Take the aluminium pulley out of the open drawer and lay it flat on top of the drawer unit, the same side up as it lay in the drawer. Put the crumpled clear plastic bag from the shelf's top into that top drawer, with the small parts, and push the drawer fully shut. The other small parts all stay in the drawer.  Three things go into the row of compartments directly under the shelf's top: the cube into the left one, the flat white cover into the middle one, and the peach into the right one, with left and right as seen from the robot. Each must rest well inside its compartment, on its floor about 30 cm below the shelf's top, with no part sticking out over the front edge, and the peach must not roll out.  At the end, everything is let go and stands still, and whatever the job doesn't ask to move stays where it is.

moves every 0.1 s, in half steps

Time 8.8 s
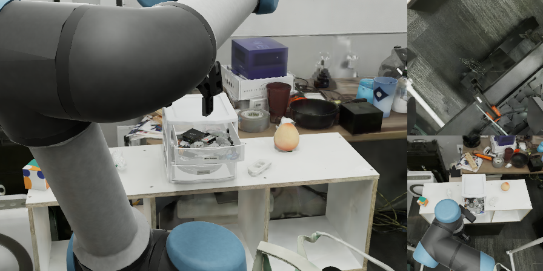C523 R489599516501600499583498444085

R503510530504488499494
R509522562508476498494
R512538602512462497485
R514548620512454499490
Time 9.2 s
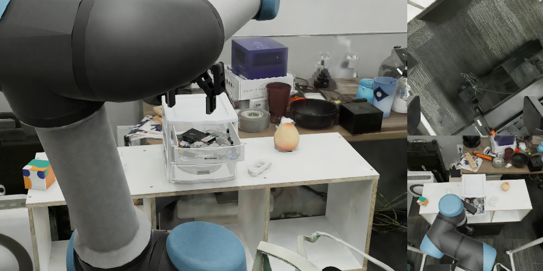C523 R491603529502600505591500458074

R514554634514448499480
R515554638514446499489
R514552634516448496481
R513552631514450497490
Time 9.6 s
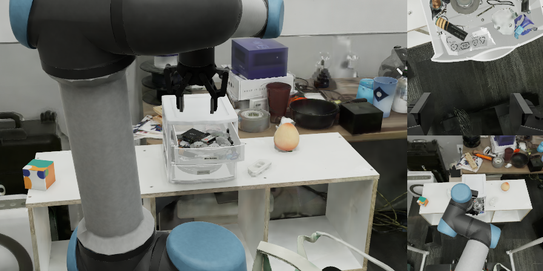C523 R493611552501599514599501487058

R512542608512458497486
R509536588510466500494
R503520547506480499495
R500510518502492500500
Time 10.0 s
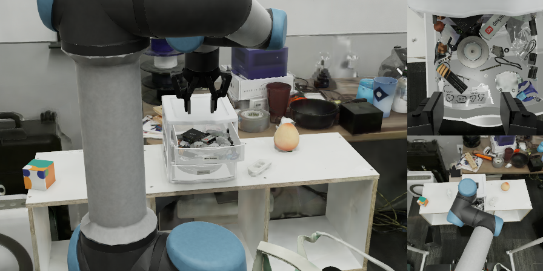C523 R495618569498598521600500509044

hold
hold
R500504498
R500504498
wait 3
R500512516490500500500
R498520535481498498500
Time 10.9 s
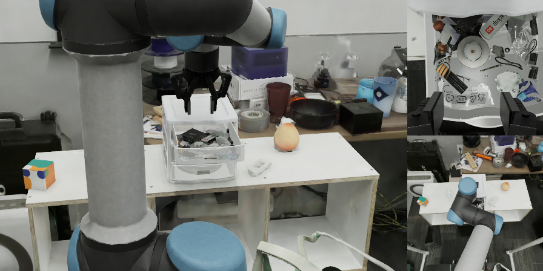C523 R495619571498598518600500510044

R494542561470496497500
R493558572466494496500
R495582555477496497500
R496592528489498498500
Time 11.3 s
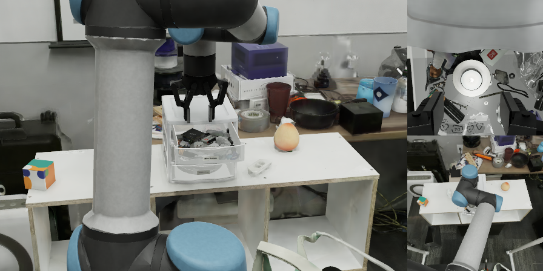C523 R494631581500600501599500512044

R497580505
R499564502
R498546500
R498540500
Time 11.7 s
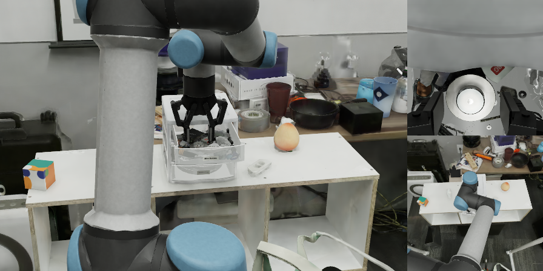C523 R494642582500600500599500512044

R500524498
R500514498
R500502498500500500460
R500500500500500500460
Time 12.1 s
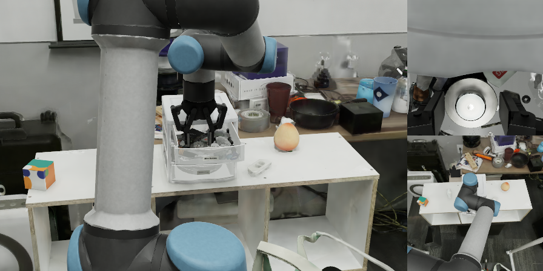C523 R494644582500600500599500512043

R500498498500500500460
R500498500500500500472
R500496498500500500478
R498496500500500500478
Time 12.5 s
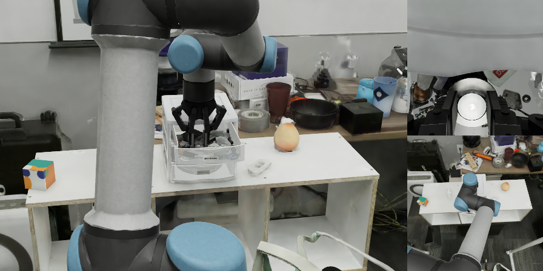C523 R494644581500600500599500512022

R498496500500500500478
hold
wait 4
R500476498
R501454496
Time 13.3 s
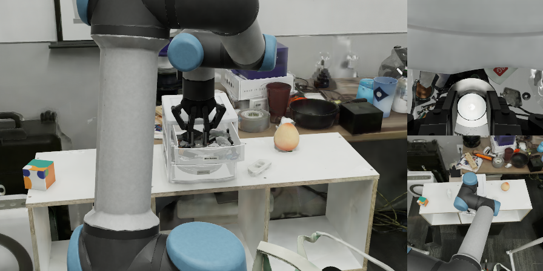C523 R494642581500600500599500512022

R501420496
R503402495
R499388515
R496390536
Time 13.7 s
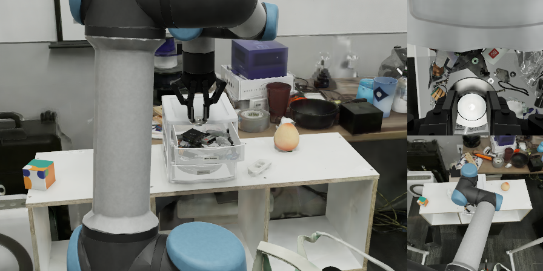C523 R493624582500600500599500512022

R489428581
R483470609
R481508618
R483518607
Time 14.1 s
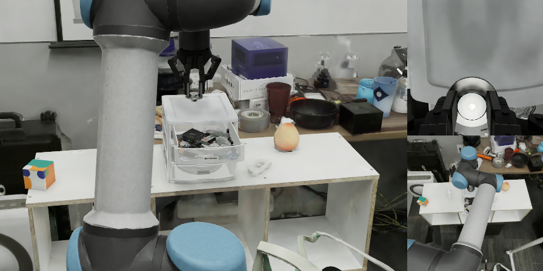C523 R491618601500600500599500512022

R488536571
R491550541
R497548513
R499540506
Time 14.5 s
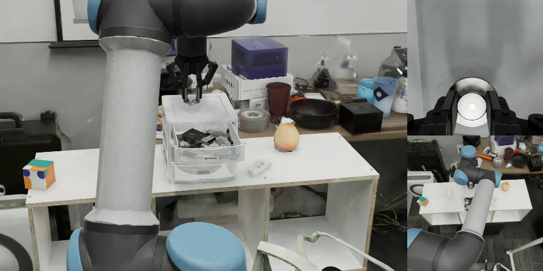C523 R489625608500600501599500512022

R500526500
R500518498
R500508498498500500522
R500506498498500500522
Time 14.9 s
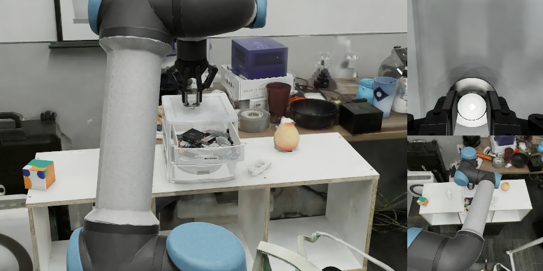C523 R489627608500600500599500512026

R500504500498500500522
R500504500500500500514
hold
hold
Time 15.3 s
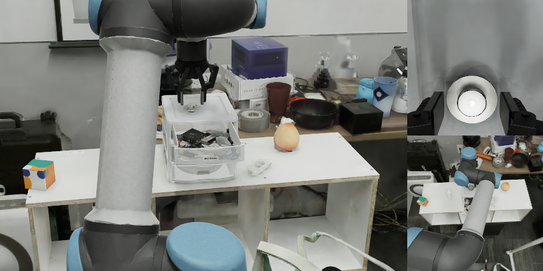C523 R489627608500600500599500512044

hold
hold
R500476500
R498454500
R466434502501500496500
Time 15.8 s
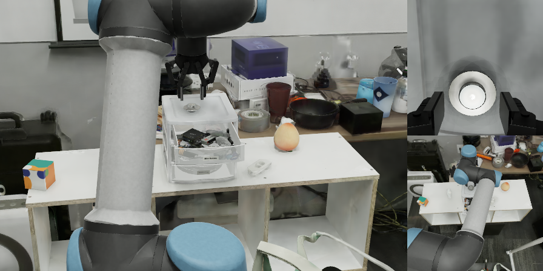C523 R489624608500600500599500512044

R435430503502498491500
R393454507503496487505
R374480508503496485505
R361510511503496485508
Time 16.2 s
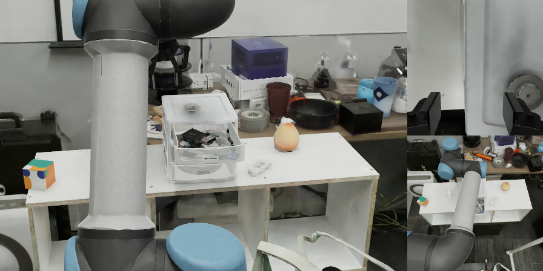C523 R469616609508600501599492514049

R363520512503496485500
R372546516501496487500
R379564519502498489500
R397592525501498494500
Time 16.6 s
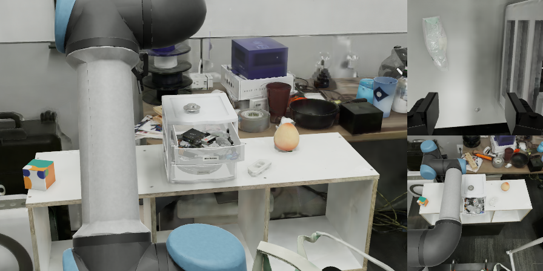C523 R446625612516599502597484516052

R410604528501500496500
R433610528
R444604526
R463582519
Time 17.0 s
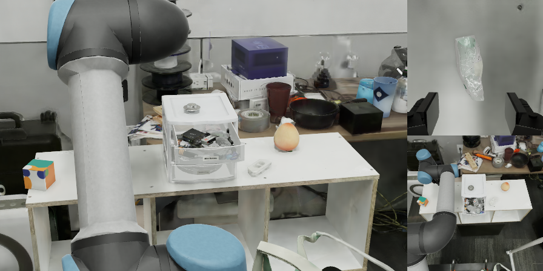C523 R434644617517599502597483516052

R471562515
R485532508
R493514504
hold
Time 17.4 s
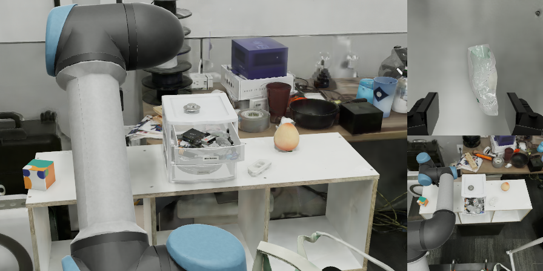C523 R431650618517599502597483516052

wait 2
R509520502500494500500
R517540502500490500500
R529566501500486500500
R533578500500486500500
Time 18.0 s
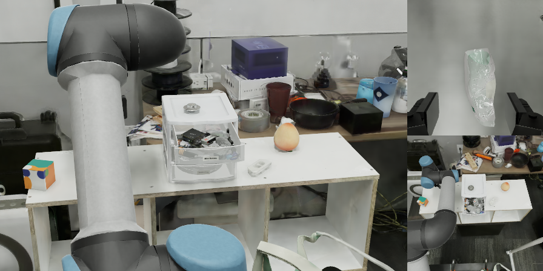C523 R434657619516599504596483522052

R529574501500490500500
R521560501
R515548501
R514546499
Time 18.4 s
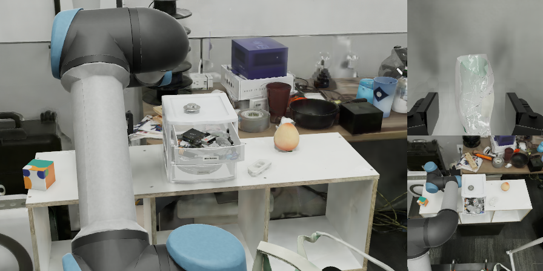C523 R437667619516599505595483525052

R512542499
R512540499
R508526500498500499460
R506514501498500499460
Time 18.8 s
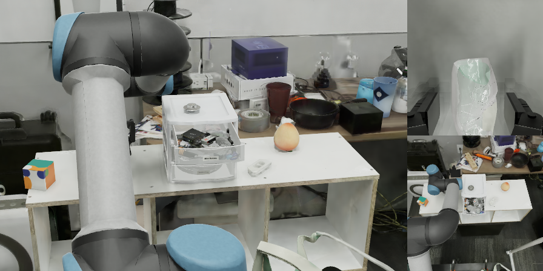C523 R438673619517599504595483526043

R506504499500500500460
R504502499500500500464
R504500499500500500473
R504500499498500500473
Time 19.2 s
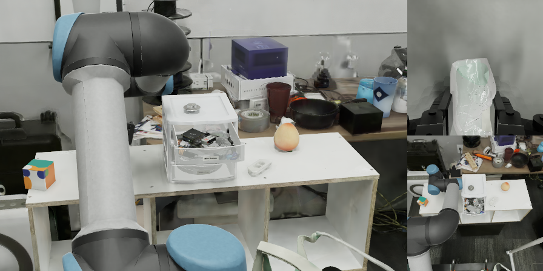C523 R438673619517598504595483526027

R502500500500500500473
hold
hold
hold
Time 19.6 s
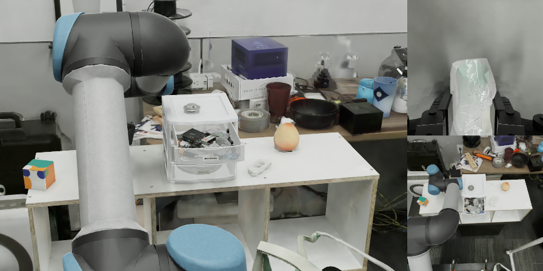C523 R438673619517598504595483526027

hold
R500474500
R500450500
R503406497502490500490
R507380496502482500490
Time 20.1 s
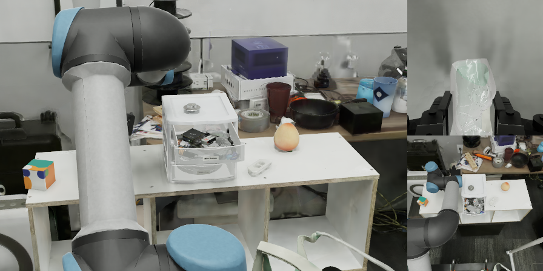C523 R439663618517598505594482529027

R514354490504466499490
R520350487504456499490
R533350476504442499490
R544356469503438497490
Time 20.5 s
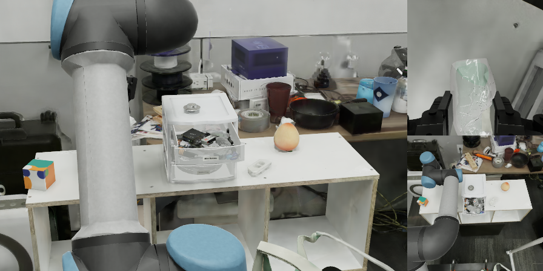C523 R443637615515598511581481555027

R568382451503434497490
R584404439505434497490
R605438423506434499490
R612458418506434499490
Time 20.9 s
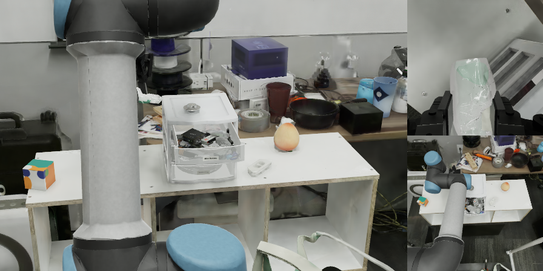C523 R459622603510598519551478583027

R619474414504436499490
R619478414503438497490
R620480416505438497490
R620482416505438497490
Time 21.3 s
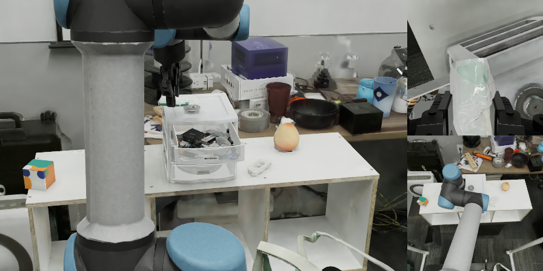C523 R481618587502597524513476596027

R604520430504446499490
R589558444504454499490
R548590478502474500490
R521594501502488500490
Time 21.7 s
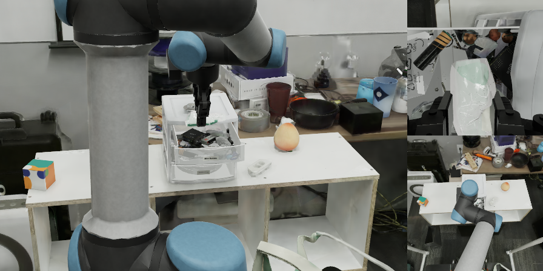C523 R495629579497597526488474596027

R499582513
R499564506
R499546504
R497542505
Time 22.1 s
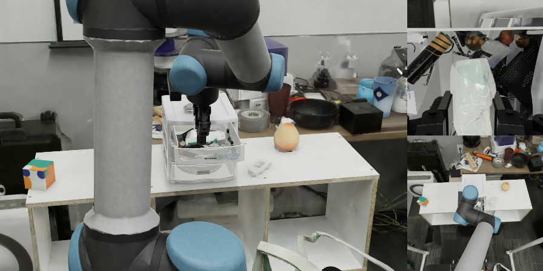C523 R495640580496597526488474596027

R499526502
R498514500
R498504500500500500514
R498502500500500500514
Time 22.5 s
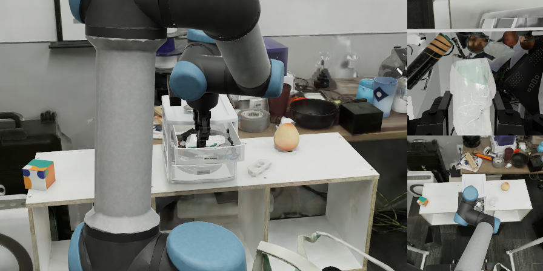C523 R495643581496597526488474596030

R498500499500500500514
R500500498500500500508
hold
hold
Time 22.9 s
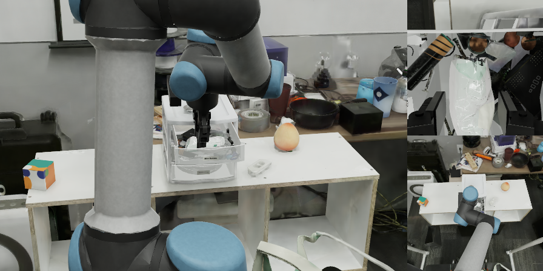C523 R495643580496597526488474596041

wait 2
R501474494
R501450487
R506416472501510504500
R509400461502520508500
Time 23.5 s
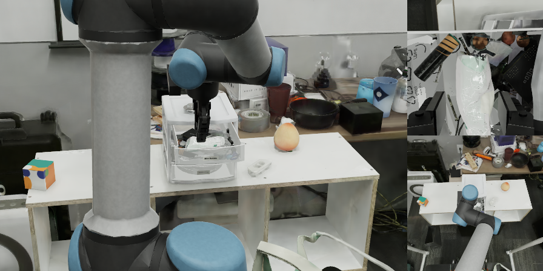C523 R495633577496597526492474596041

R513416450507540519500
R514446447508552525500
R518478446509562531500
R518488446509562529500
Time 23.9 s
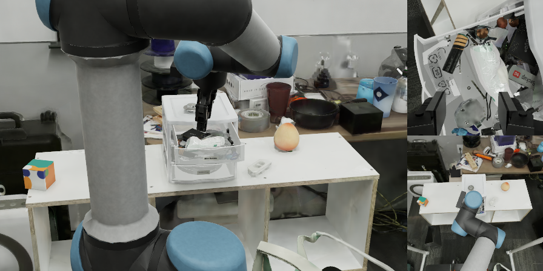C523 R497625567490594532527471592041

R516496449509562529500
R515496449509560529500
R515500453509562531500
R515504453509562531500
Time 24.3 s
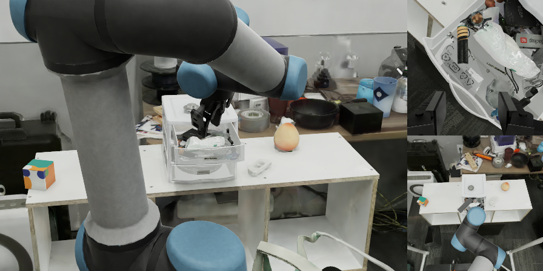C523 R500625557487590542565476572041

R513518462507562529500
R512528466507560529500
R509552479507560529500
R507566488509562531500
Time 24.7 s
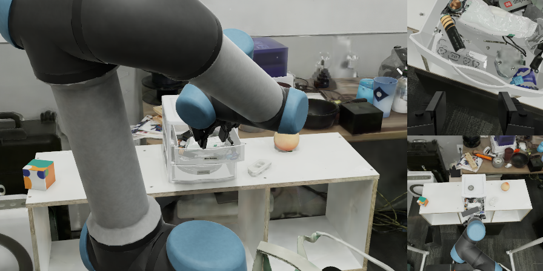C523 R502631552489585551591488540041

R503576503508556527500
R501572512508550525500
R496548534504530516500
R494526551500516508500
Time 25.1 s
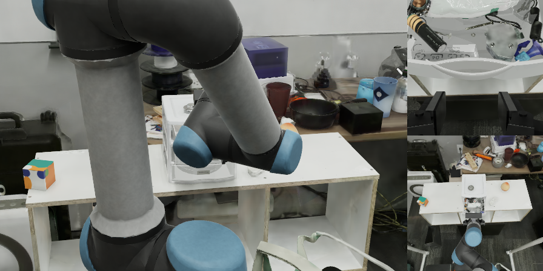C523 R501642555492582557599500513041

R492504568
R491500574
R490496578
R491496580
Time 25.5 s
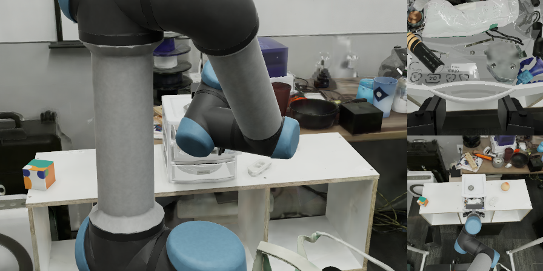C523 R500643569493582557599500512041

R491496580
R491496580
R492496576
R492496570
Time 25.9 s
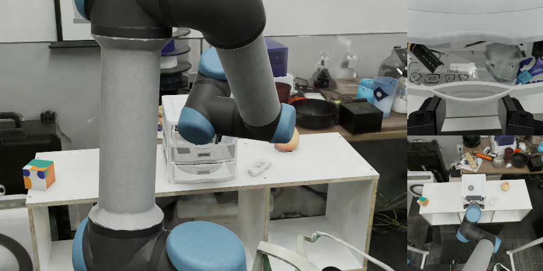C523 R498642583493582557599500512041

R493498555
R493500541
R497502521
R498500511
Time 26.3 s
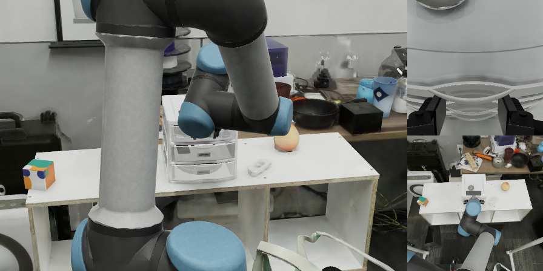C523 R497642589493582557599500512041

hold
hold
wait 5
R494500477
R491502455
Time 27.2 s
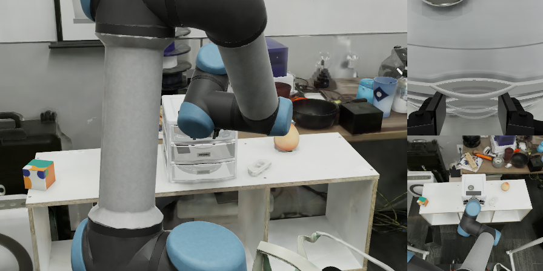C523 R497642587493582557599500512041

R460502429502502500500
R436504421504504499500
R395508441506508499508
R375510468506512501508
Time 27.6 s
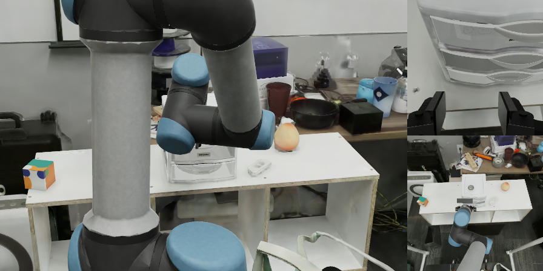C523 R483643576495581559600500509045

R358514491506514501512
R358516491506514501505
R357518495506514499509
R357516495506514501505
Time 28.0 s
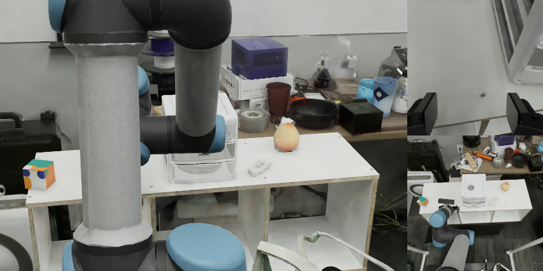C523 R457646575501578562600499500056

R357516497506512501509
R357516497508512500505
R358516499508514498509
R357516497506514499505
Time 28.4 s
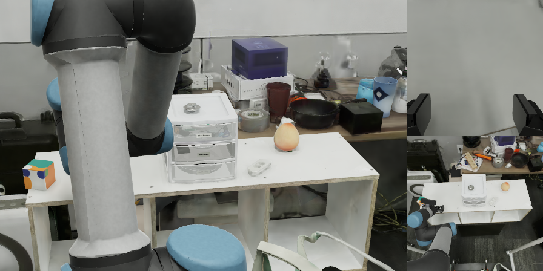C523 R430648574506575566600499491065

R359516497506514501509
R359516497506512501505
R361518496506512501509
R363518496506512499505
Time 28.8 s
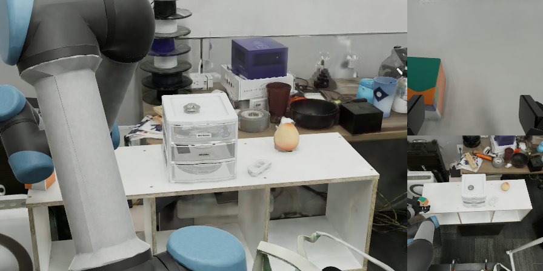C523 R404651574512573568599500483074

R382516497506512499507
R401512499504510499500
R446508499
R479504497
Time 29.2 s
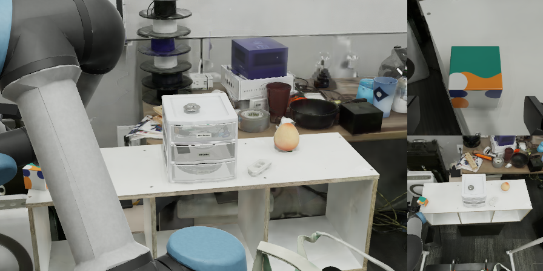C523 R388653574516571569597500478079

hold
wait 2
R505516513
R509532529
R514552548
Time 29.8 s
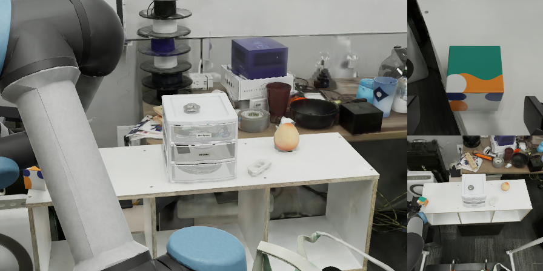C523 R389657577516571569597500478079

R516560558
R516556556
R514548548
R511538538
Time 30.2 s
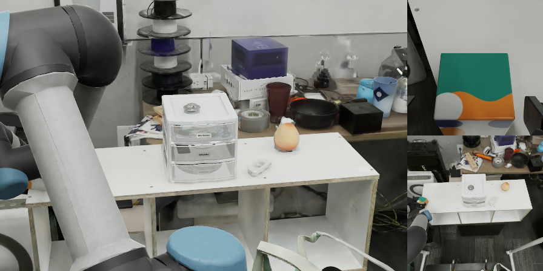C523 R391666586516571569598500478079

R510534535
R507518521500500500460
R504508509500500500460
R502500501500500500460
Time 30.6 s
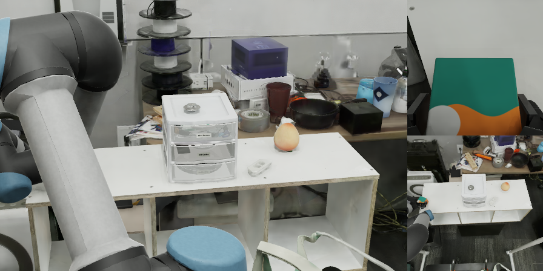C523 R392669589516571569598500478059

R502498501500500500460
R502498501500500500460
R502500501500500500460
R502498500500500500460
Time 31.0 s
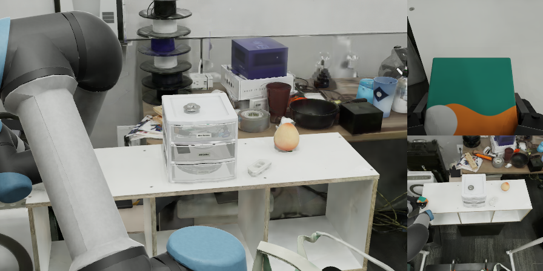C523 R392669589515571569598500478054

hold
R501476498
R501452498
R509416486500498500490
R516398473498496500490
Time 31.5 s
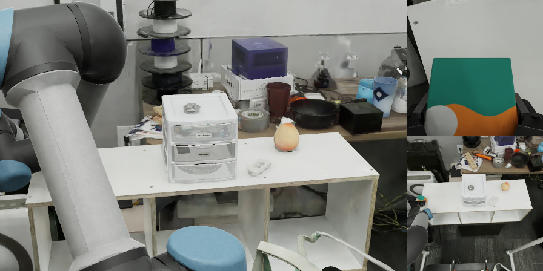C523 R393660587515571569598500479054

R549428439492486500490
R576470414484478502490
R597510397482474500490
R597516399482474500490
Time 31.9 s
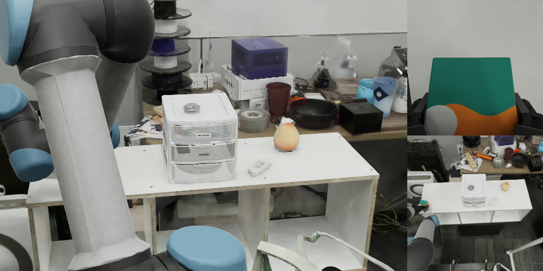C523 R407655572506578563600499492054

R597522399482474500490
R595522399482474500490
R591542406482474502490
R586560413484476502490
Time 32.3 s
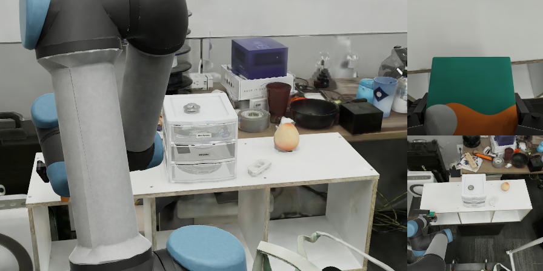C523 R424662554496585553600499509054

R564596448486482501490
R543618475490486500490
R517638510494494499490
R505638521
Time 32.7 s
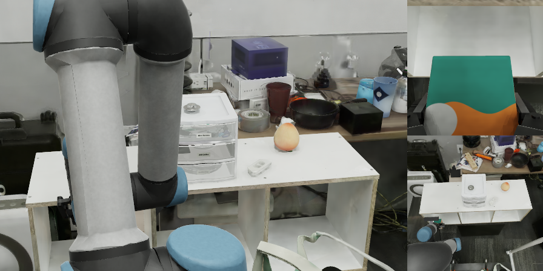C523 R431683550492588547599500517054

R493642532
R493642532
R493642539504500501490
R494638543508500500490
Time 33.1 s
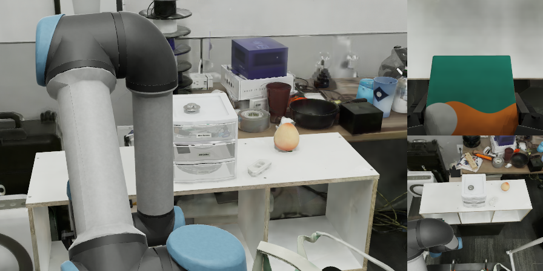C523 R430709556492587549599500516054

R491632556521500503490
R489628566530500505490
R484610588534500506490
R484592605534500504490
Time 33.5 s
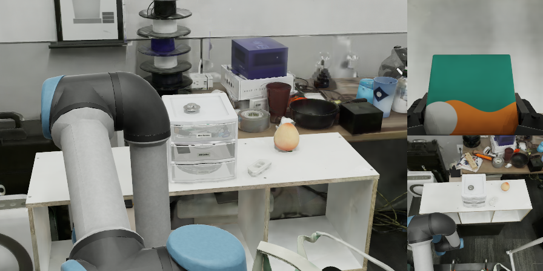C523 R427730570489576564599500516054

R480560624523500503490
R479542628513500501490
R482530613
R485538592
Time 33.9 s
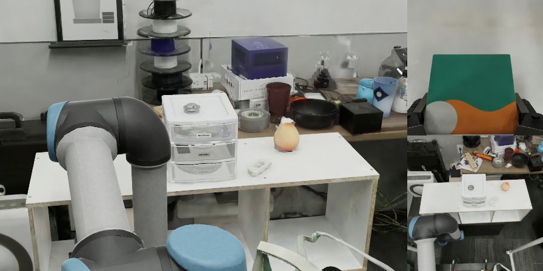C523 R424737591488571570599500517054

R492540553
R497540530
R499528506
R500516502
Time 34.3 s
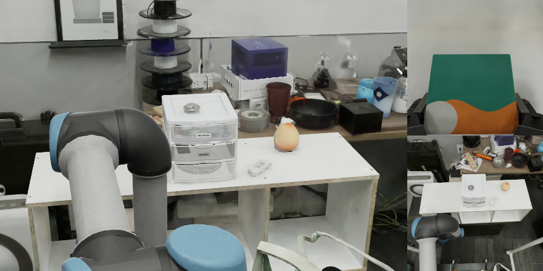C523 R423744598488571570599500516055

R500506498500500500525
R500504498500500500525
R501502498500500500525
R501500498500500500520
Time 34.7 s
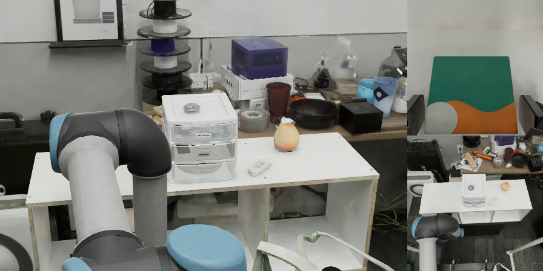C523 R423744598488571570599500516076

R500500498500500500508
hold
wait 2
R503486479
R507472459
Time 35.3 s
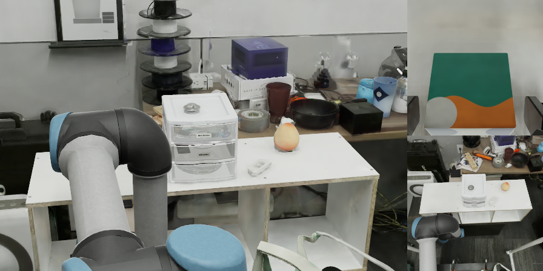C523 R424743596489571570599500516080

R512460421
R515456400
R518448378492500500500
R519442374485500497500
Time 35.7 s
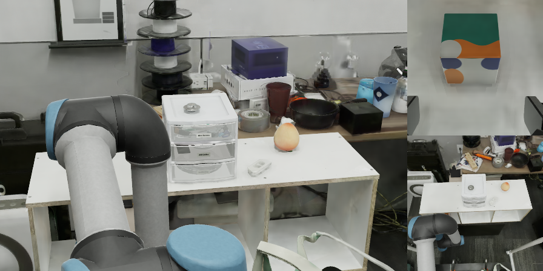C523 R427735577489573567599500516080

R518416387470498495500
R515394402461498493500
R518368428464498494495
R521362441474496496495
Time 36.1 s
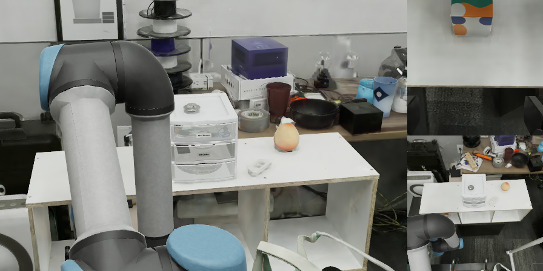C523 R430716559491586550598500518078

R525358457487494499490
R526354463494494499494
R532354472498492500488
R537356475498488499493
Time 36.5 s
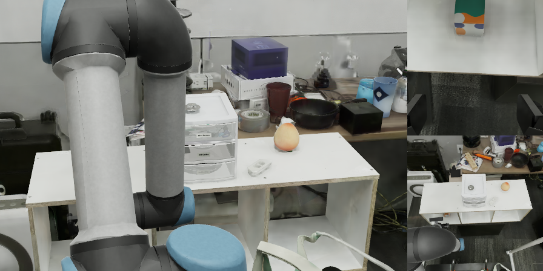C523 R436690552490589545597500522066

R562370483498476499490
R582380491500468498500
R611410506500454498495
R625434517500446498500
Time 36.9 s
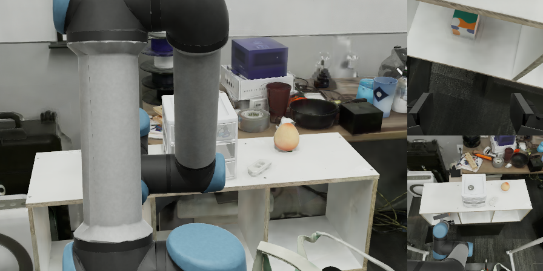C523 R448672551483589541592499540059

R640460526499440496500
R642468527500440498500
R643472529499438496500
R643472531499438496500
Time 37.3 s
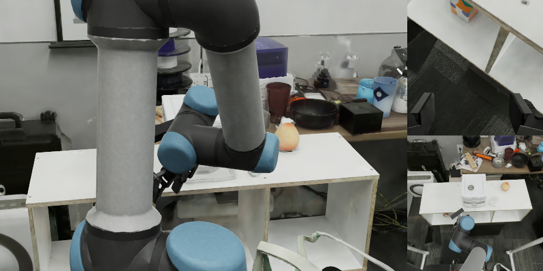C523 R477665556469591528566499575058

R643472531499438496500
R644472533500438498500
R643472531500438498500
R643474531499438496500
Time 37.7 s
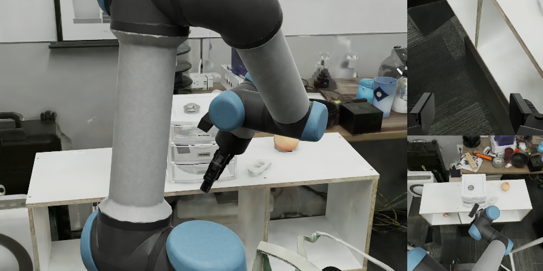C523 R503660561462591514531499595058

R642474536499436496500
R638476543499434496500
R623480559499432496500
R608484571499432496500
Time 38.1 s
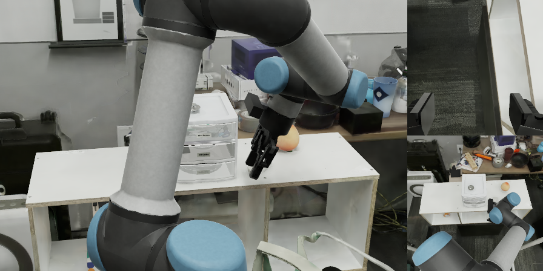C523 R528656570462592496488499599058

R582488591499432496500
R564492604501432498500
R536496625501432498500
R520498635501432498500
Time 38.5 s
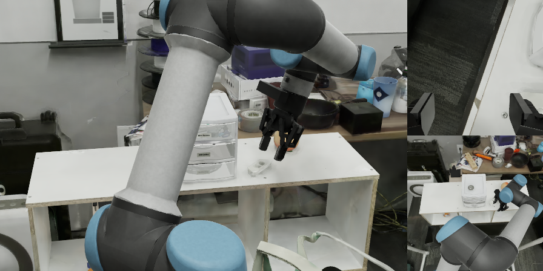C523 R539654590469593482447499585058

R501502633501438496500
R495504625501444498500
R492504596501458498500
R493504576500468500500
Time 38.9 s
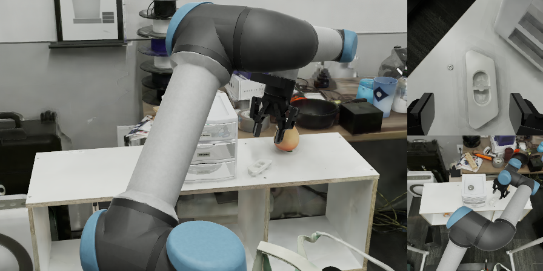C523 R539654610477594474424500565058

R495504538500484500500
R496504517500494500500
hold
hold
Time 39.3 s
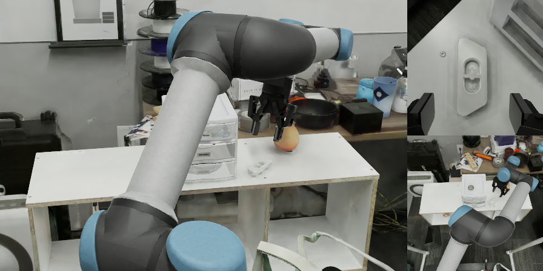C523 R538655615479594473420500560058

hold
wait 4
R496512493491500506500
R491526488480500513500
R485550479468498522500
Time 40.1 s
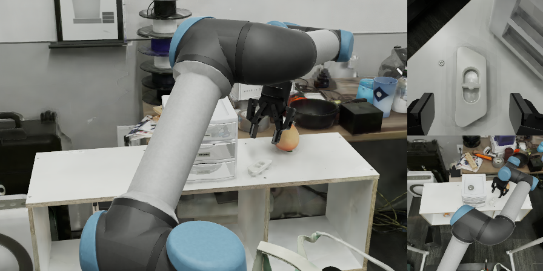C523 R537657614476592468420500560058

R484564475463500527500
R486568477472500521500
R492566483483500514500
R495554489495500505500
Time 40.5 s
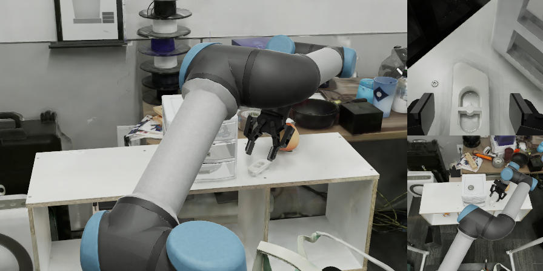C523 R534667610465581452419500559058

R496548491
R499528494500502500460
R501510498500500500460
R504500501500500500460
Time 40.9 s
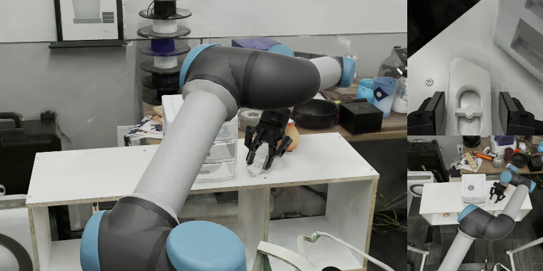C523 R533673609464580451419500559037

R504500501500500500460
R502500501500502500467
R502502501500502500467
R502502501500500500467
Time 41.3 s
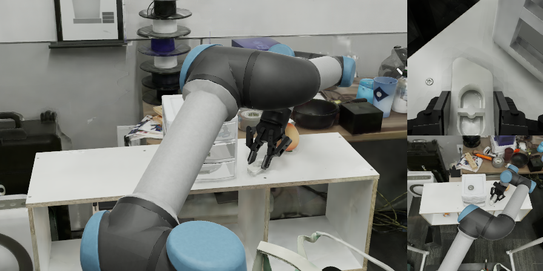C523 R533672609464580452419500559032

hold
hold
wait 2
R503478495501510498490
R504454491505520495490
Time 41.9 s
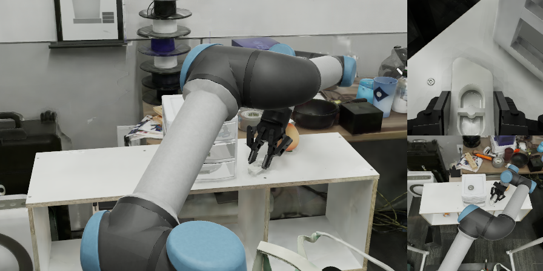C523 R534671609463580453421500562032

R507428478508536492490
R509420467512546489490
R509438444509558487490
R506460431505564488490
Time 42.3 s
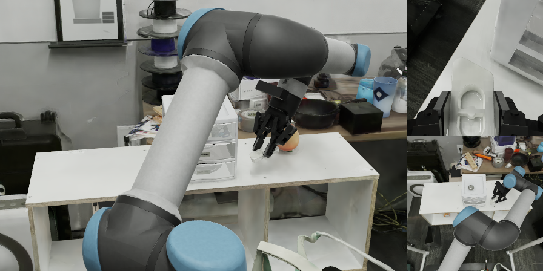C523 R535660601457585470444501583032

R505482417504568491490
R504488415504568493490
R500496416502566493490
R497496418502566493490
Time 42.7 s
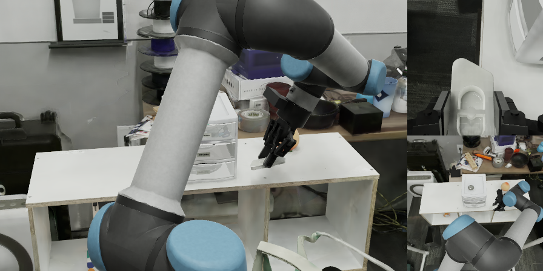C523 R535659586453588491484502599032

R486498423500566492490
R476498426502566491490
R459500434501566494490
R450500438501566496490
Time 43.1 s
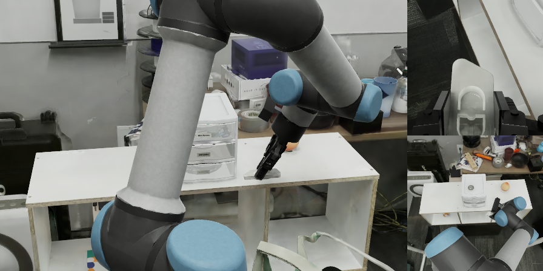C523 R530660572457590511526501596032

R434502446499568496490
R422504449499568496490
R407508455499568496490
R399510458500566498490
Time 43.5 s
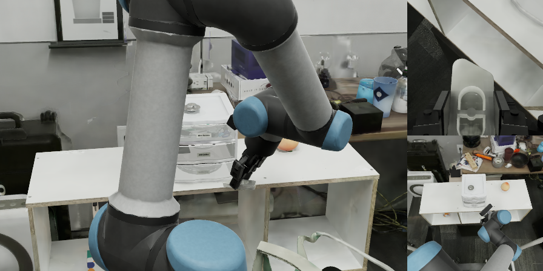C523 R515662563467591527565501576032

R396524461497566497490
R398538463495566495490
R412576470490558494490
R429606478488552493490
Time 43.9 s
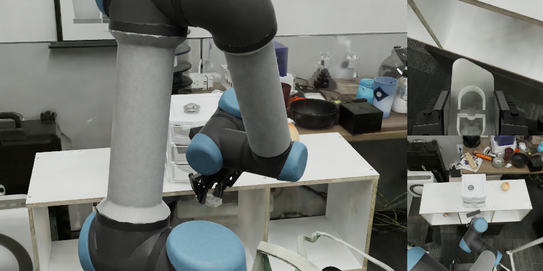C523 R500669558481592534588501548032

R458634489484536494490
R479640497482524494490
R492644502483514496490
R495644505482514494490
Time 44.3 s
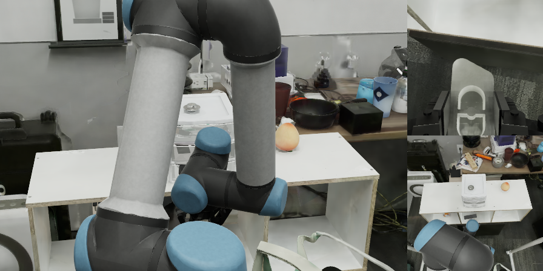C523 R495698557491596525596501529032

R496644507482514494490
R496644509482514494490
R494642518487514497490
R493640530493512498490
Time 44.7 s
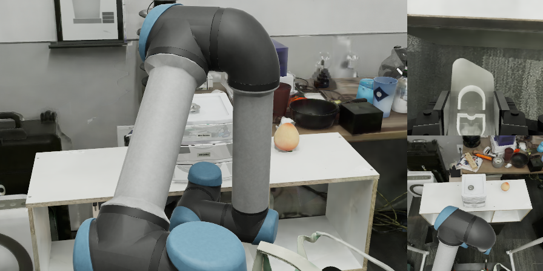C523 R495721559496599516598501521032

R488610571510508500490
R484582603525504502490
R485546633539502507490
R488530639543500508490
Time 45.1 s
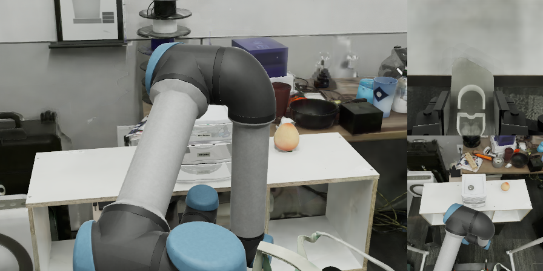C523 R492738579494595532599500516032

R495516643545500508490
R499514642543500506490
R498520622534500506490
R497530599528500506490
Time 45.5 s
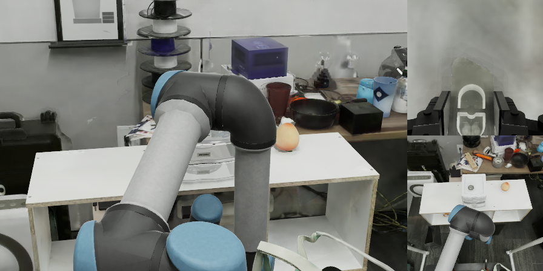C523 R493742604491583555599500516032

R496536559515500503490
R495536530508500500490
R496522507
R497512503
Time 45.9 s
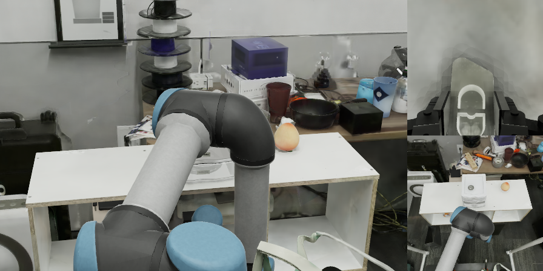C523 R492747609491580559599500516032

R496502501500498500526
R498500499500498500526
R497498497500498500526
R500496498500500500518
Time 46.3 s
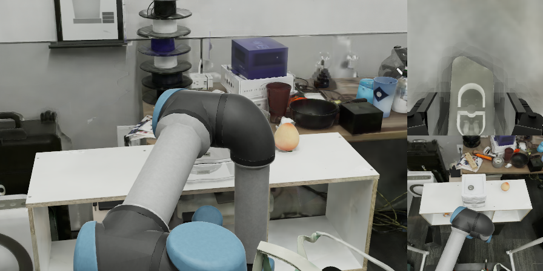C523 R492748609490580559599500517054

R498496500500500500507
R499496502
R499496502
R500496502
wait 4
R504484481
R505470460
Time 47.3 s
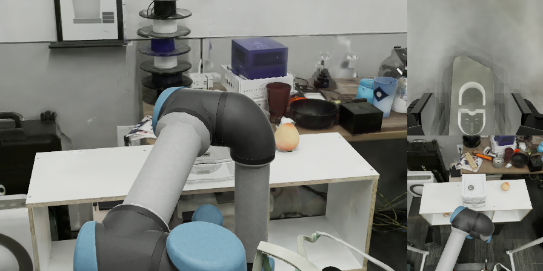C523 R492746607490580559599500517058

R506462420487500499500
R503462394476500495500
R501470366457500494500
R496476357449500492500
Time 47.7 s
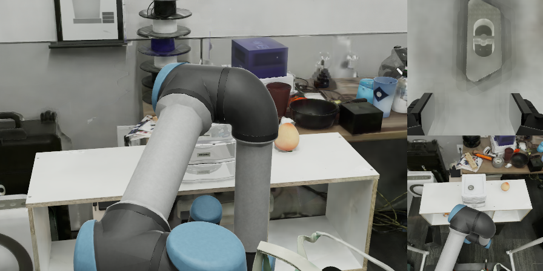C523 R492740587492590543599501517058

R502474354446500490500
R508466354448500490500
R518426387468500493505
R522392419485500497505
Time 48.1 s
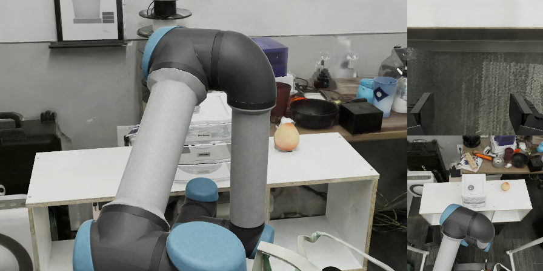C523 R494730562497599517599500517060

R524362461506500501510
R522358482513500501506
R520350499519500504512
R521352501521500503507
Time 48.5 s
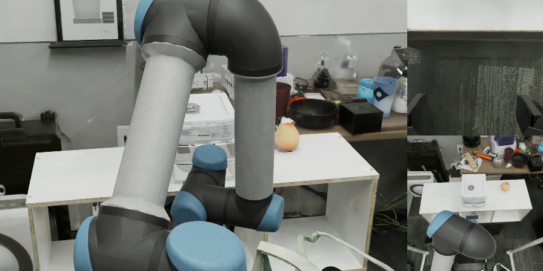C523 R498704559495597525599500517071

R524352505521502503512
R528354506523502503506
R544360522526504504509
R560370535528506504500
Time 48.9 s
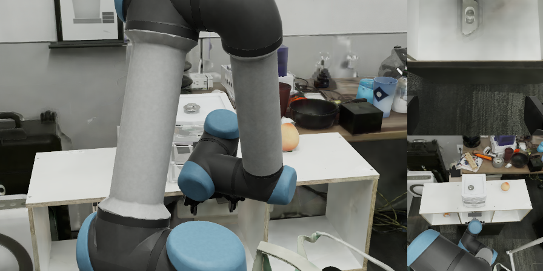C523 R504677561494592540599500516082

R581390555530508503500
R594406566532510503500
R607426579532512503500
R611434586530514503500
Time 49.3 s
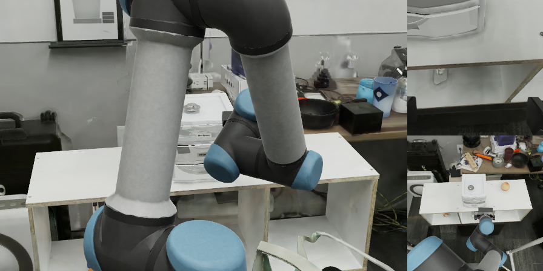C523 R521660574495582557600499509084

R608448598525512502500
R603454603523510503500
R597470612519508502500
R592478618515506503500
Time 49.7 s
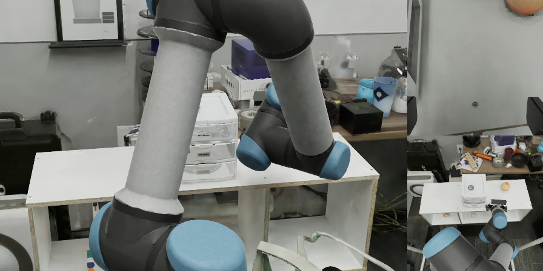C523 R539652593498573568600500503084

R580494627508504500500
R573500631
R564510629
R558512620
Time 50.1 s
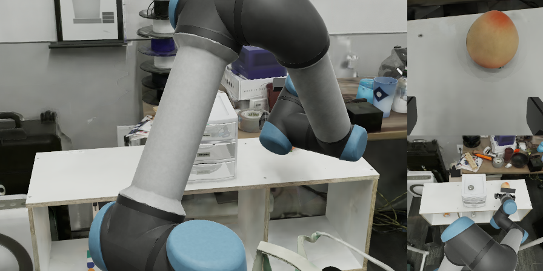C523 R552651617499571570600500502084

R541512593
R532512573
R515510537
R506510517
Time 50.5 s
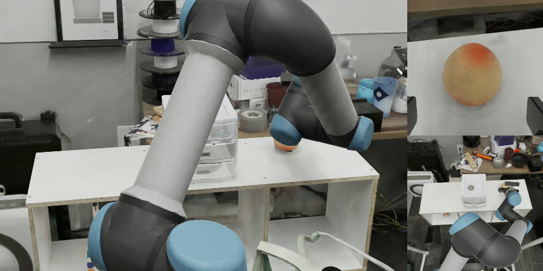C523 R558652628499571570600500502084

R498506500
R498506500
R498506500
R498506500
R500504500
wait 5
R500518516
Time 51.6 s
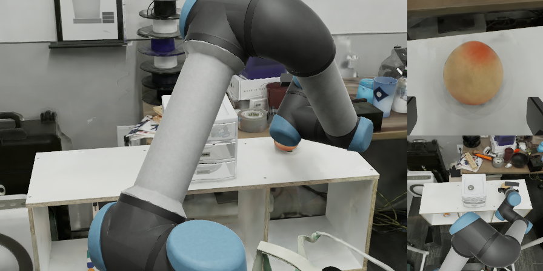C523 R557653629499571570600500502084

R500536535
R499556556
R499564566
R498560562
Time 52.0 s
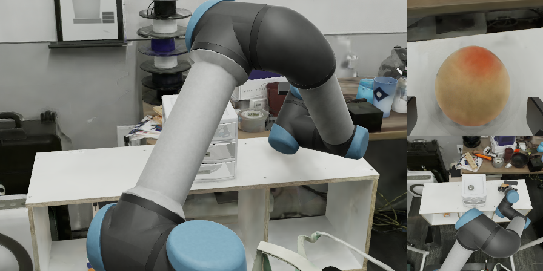C523 R557663638499571570600500502084

R500550551
R499540539
R499536537
R499520521502500501460
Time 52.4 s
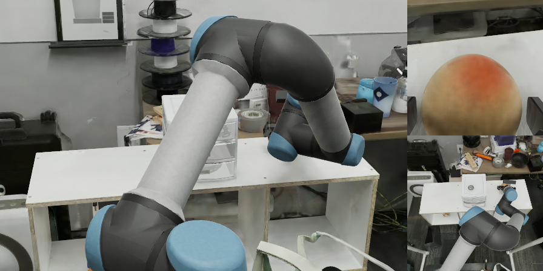C523 R557670646499571570600500502083

R500506508502500501460
R500496498500500500460
R500498498500500500460
R501498498500500500460
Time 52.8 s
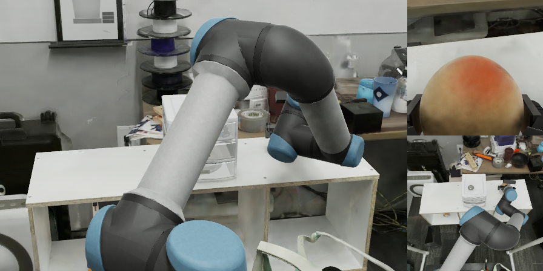C523 R557670646499571571600500502067

R502498500500500500460
R501500498498500500460
hold
hold
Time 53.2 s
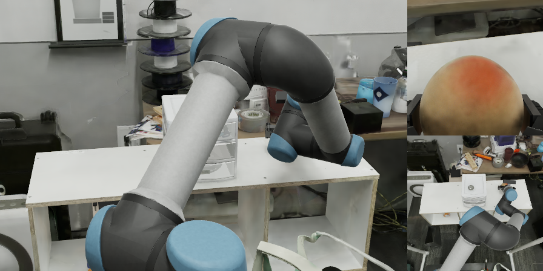C523 R557671646498571570600500502067

hold
R501472498
R501446496
R505404488
R508382482
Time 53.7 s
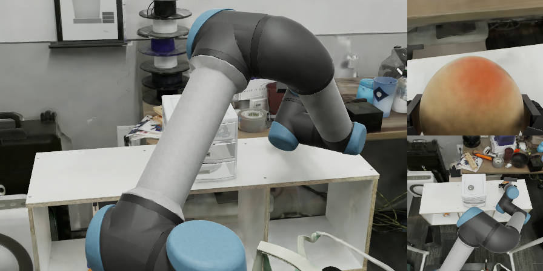C523 R557663645498571570600501502067

R526406436491498498490
R543446395483494498490
R556490365477492497490
R560506364479492497490
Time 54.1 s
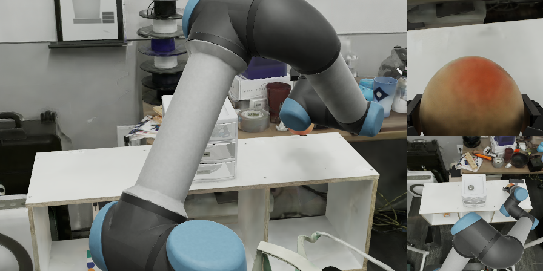C523 R565652626497579562600500505067

R559518362479492497490
R559516362479492497490
R559516362477492497490
R559518362477492497490
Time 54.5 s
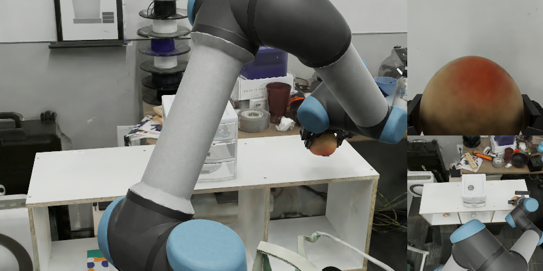C523 R575656600495587549599500511067

R558528365477492497490
R557538367477492497490
R546574392479492497490
R539602413481494496490
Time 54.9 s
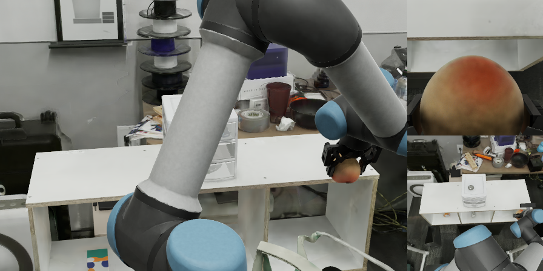C523 R585667578494593535599500516067

R520632454487496497490
R511642479491500498490
R500652500494500499490
R499652502494500499490
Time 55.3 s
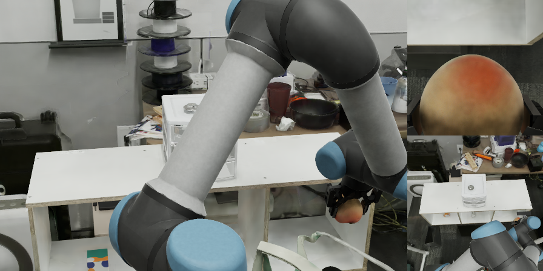C523 R587693574495596529599500516067

R498652507494500499490
R498652507494500499490
R496650519500500500490
R493648530
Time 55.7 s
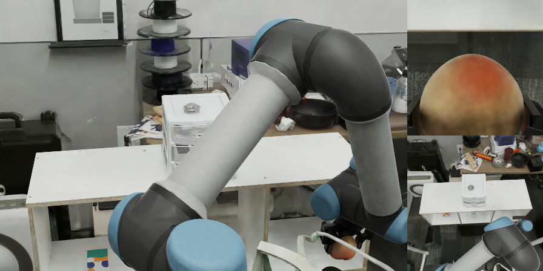C523 R587721575495596527599500516067

R487616573523500503490
R478588606538500505490
R465550636549500509490
R454534643545498508490
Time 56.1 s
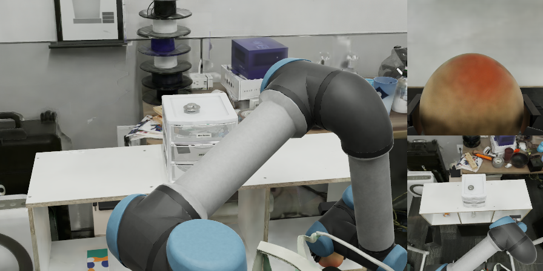C523 R582735595492587548599500516067

R444518645541498507490
R442516644539500507490
R447522622530500507490
R455530603524500505490
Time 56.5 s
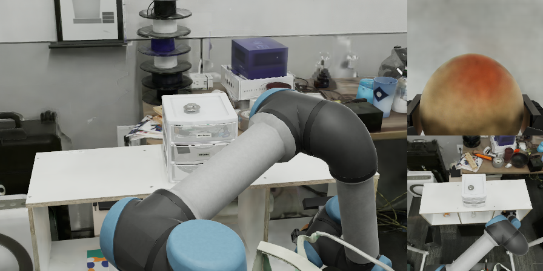C523 R573739619489574566599500516067

R472536562513500501490
R484538535506500501490
R494526510
R495512505
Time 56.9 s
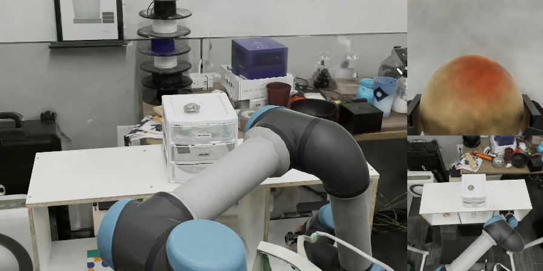C523 R571744625488571569599500516067

R496504501
R496504501
R496502501502500500518
R498500500502500500518
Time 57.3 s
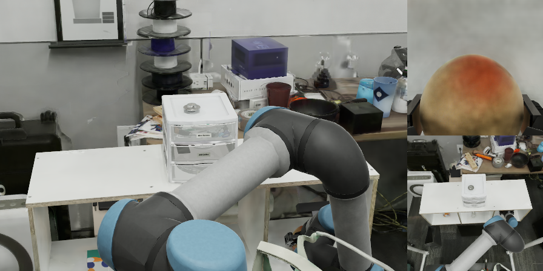C523 R571745625489571570599500516070

R498500500500500500518
R498500499500498500513
hold
hold
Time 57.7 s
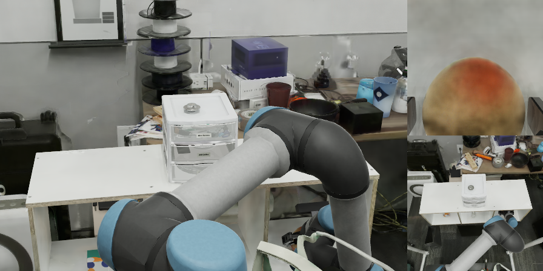C523 R570745625488571570599500517085

hold
hold
R505492478496500501500
R508482457494500499500
R514470429491500498500
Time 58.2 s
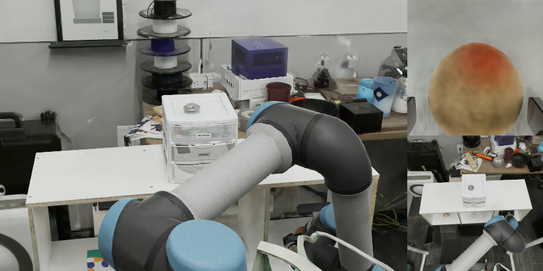C523 R571743620488573568599501517085

R517464418491500496500
R519466425491500498500
R517472442491500498500
R511482471
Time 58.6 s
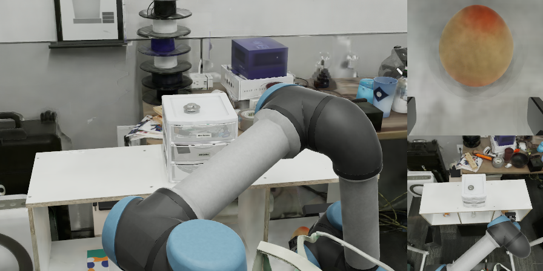C523 R573739607489577563599501517085

R507488488
R504494501
R504494501
R504494501
R502496501
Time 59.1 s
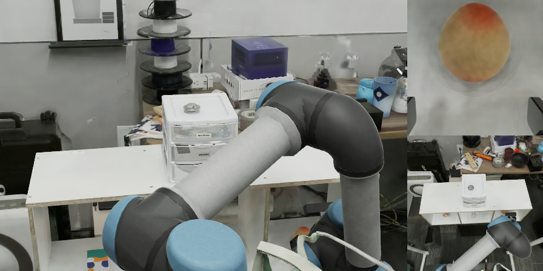C523 R573738606489577563599500517085

hold
hold
hold
hold
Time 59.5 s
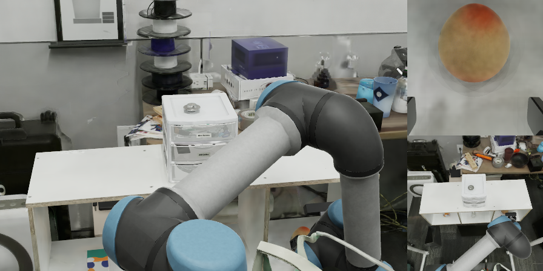C523 R574738606489577563599500517085

hold
hold
hold
hold
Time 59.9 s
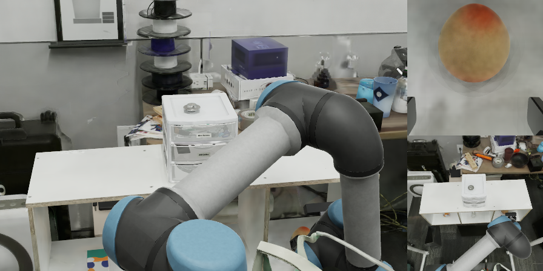C523 R574738606489577563599500517085

hold
hold
hold
hold
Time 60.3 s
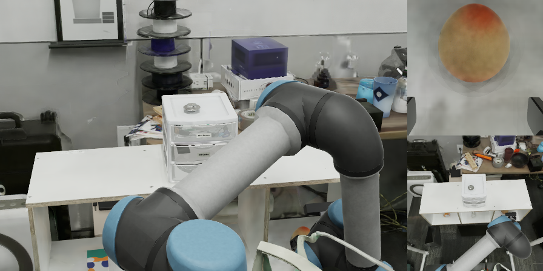C523 R574738606489577563599500517085

done
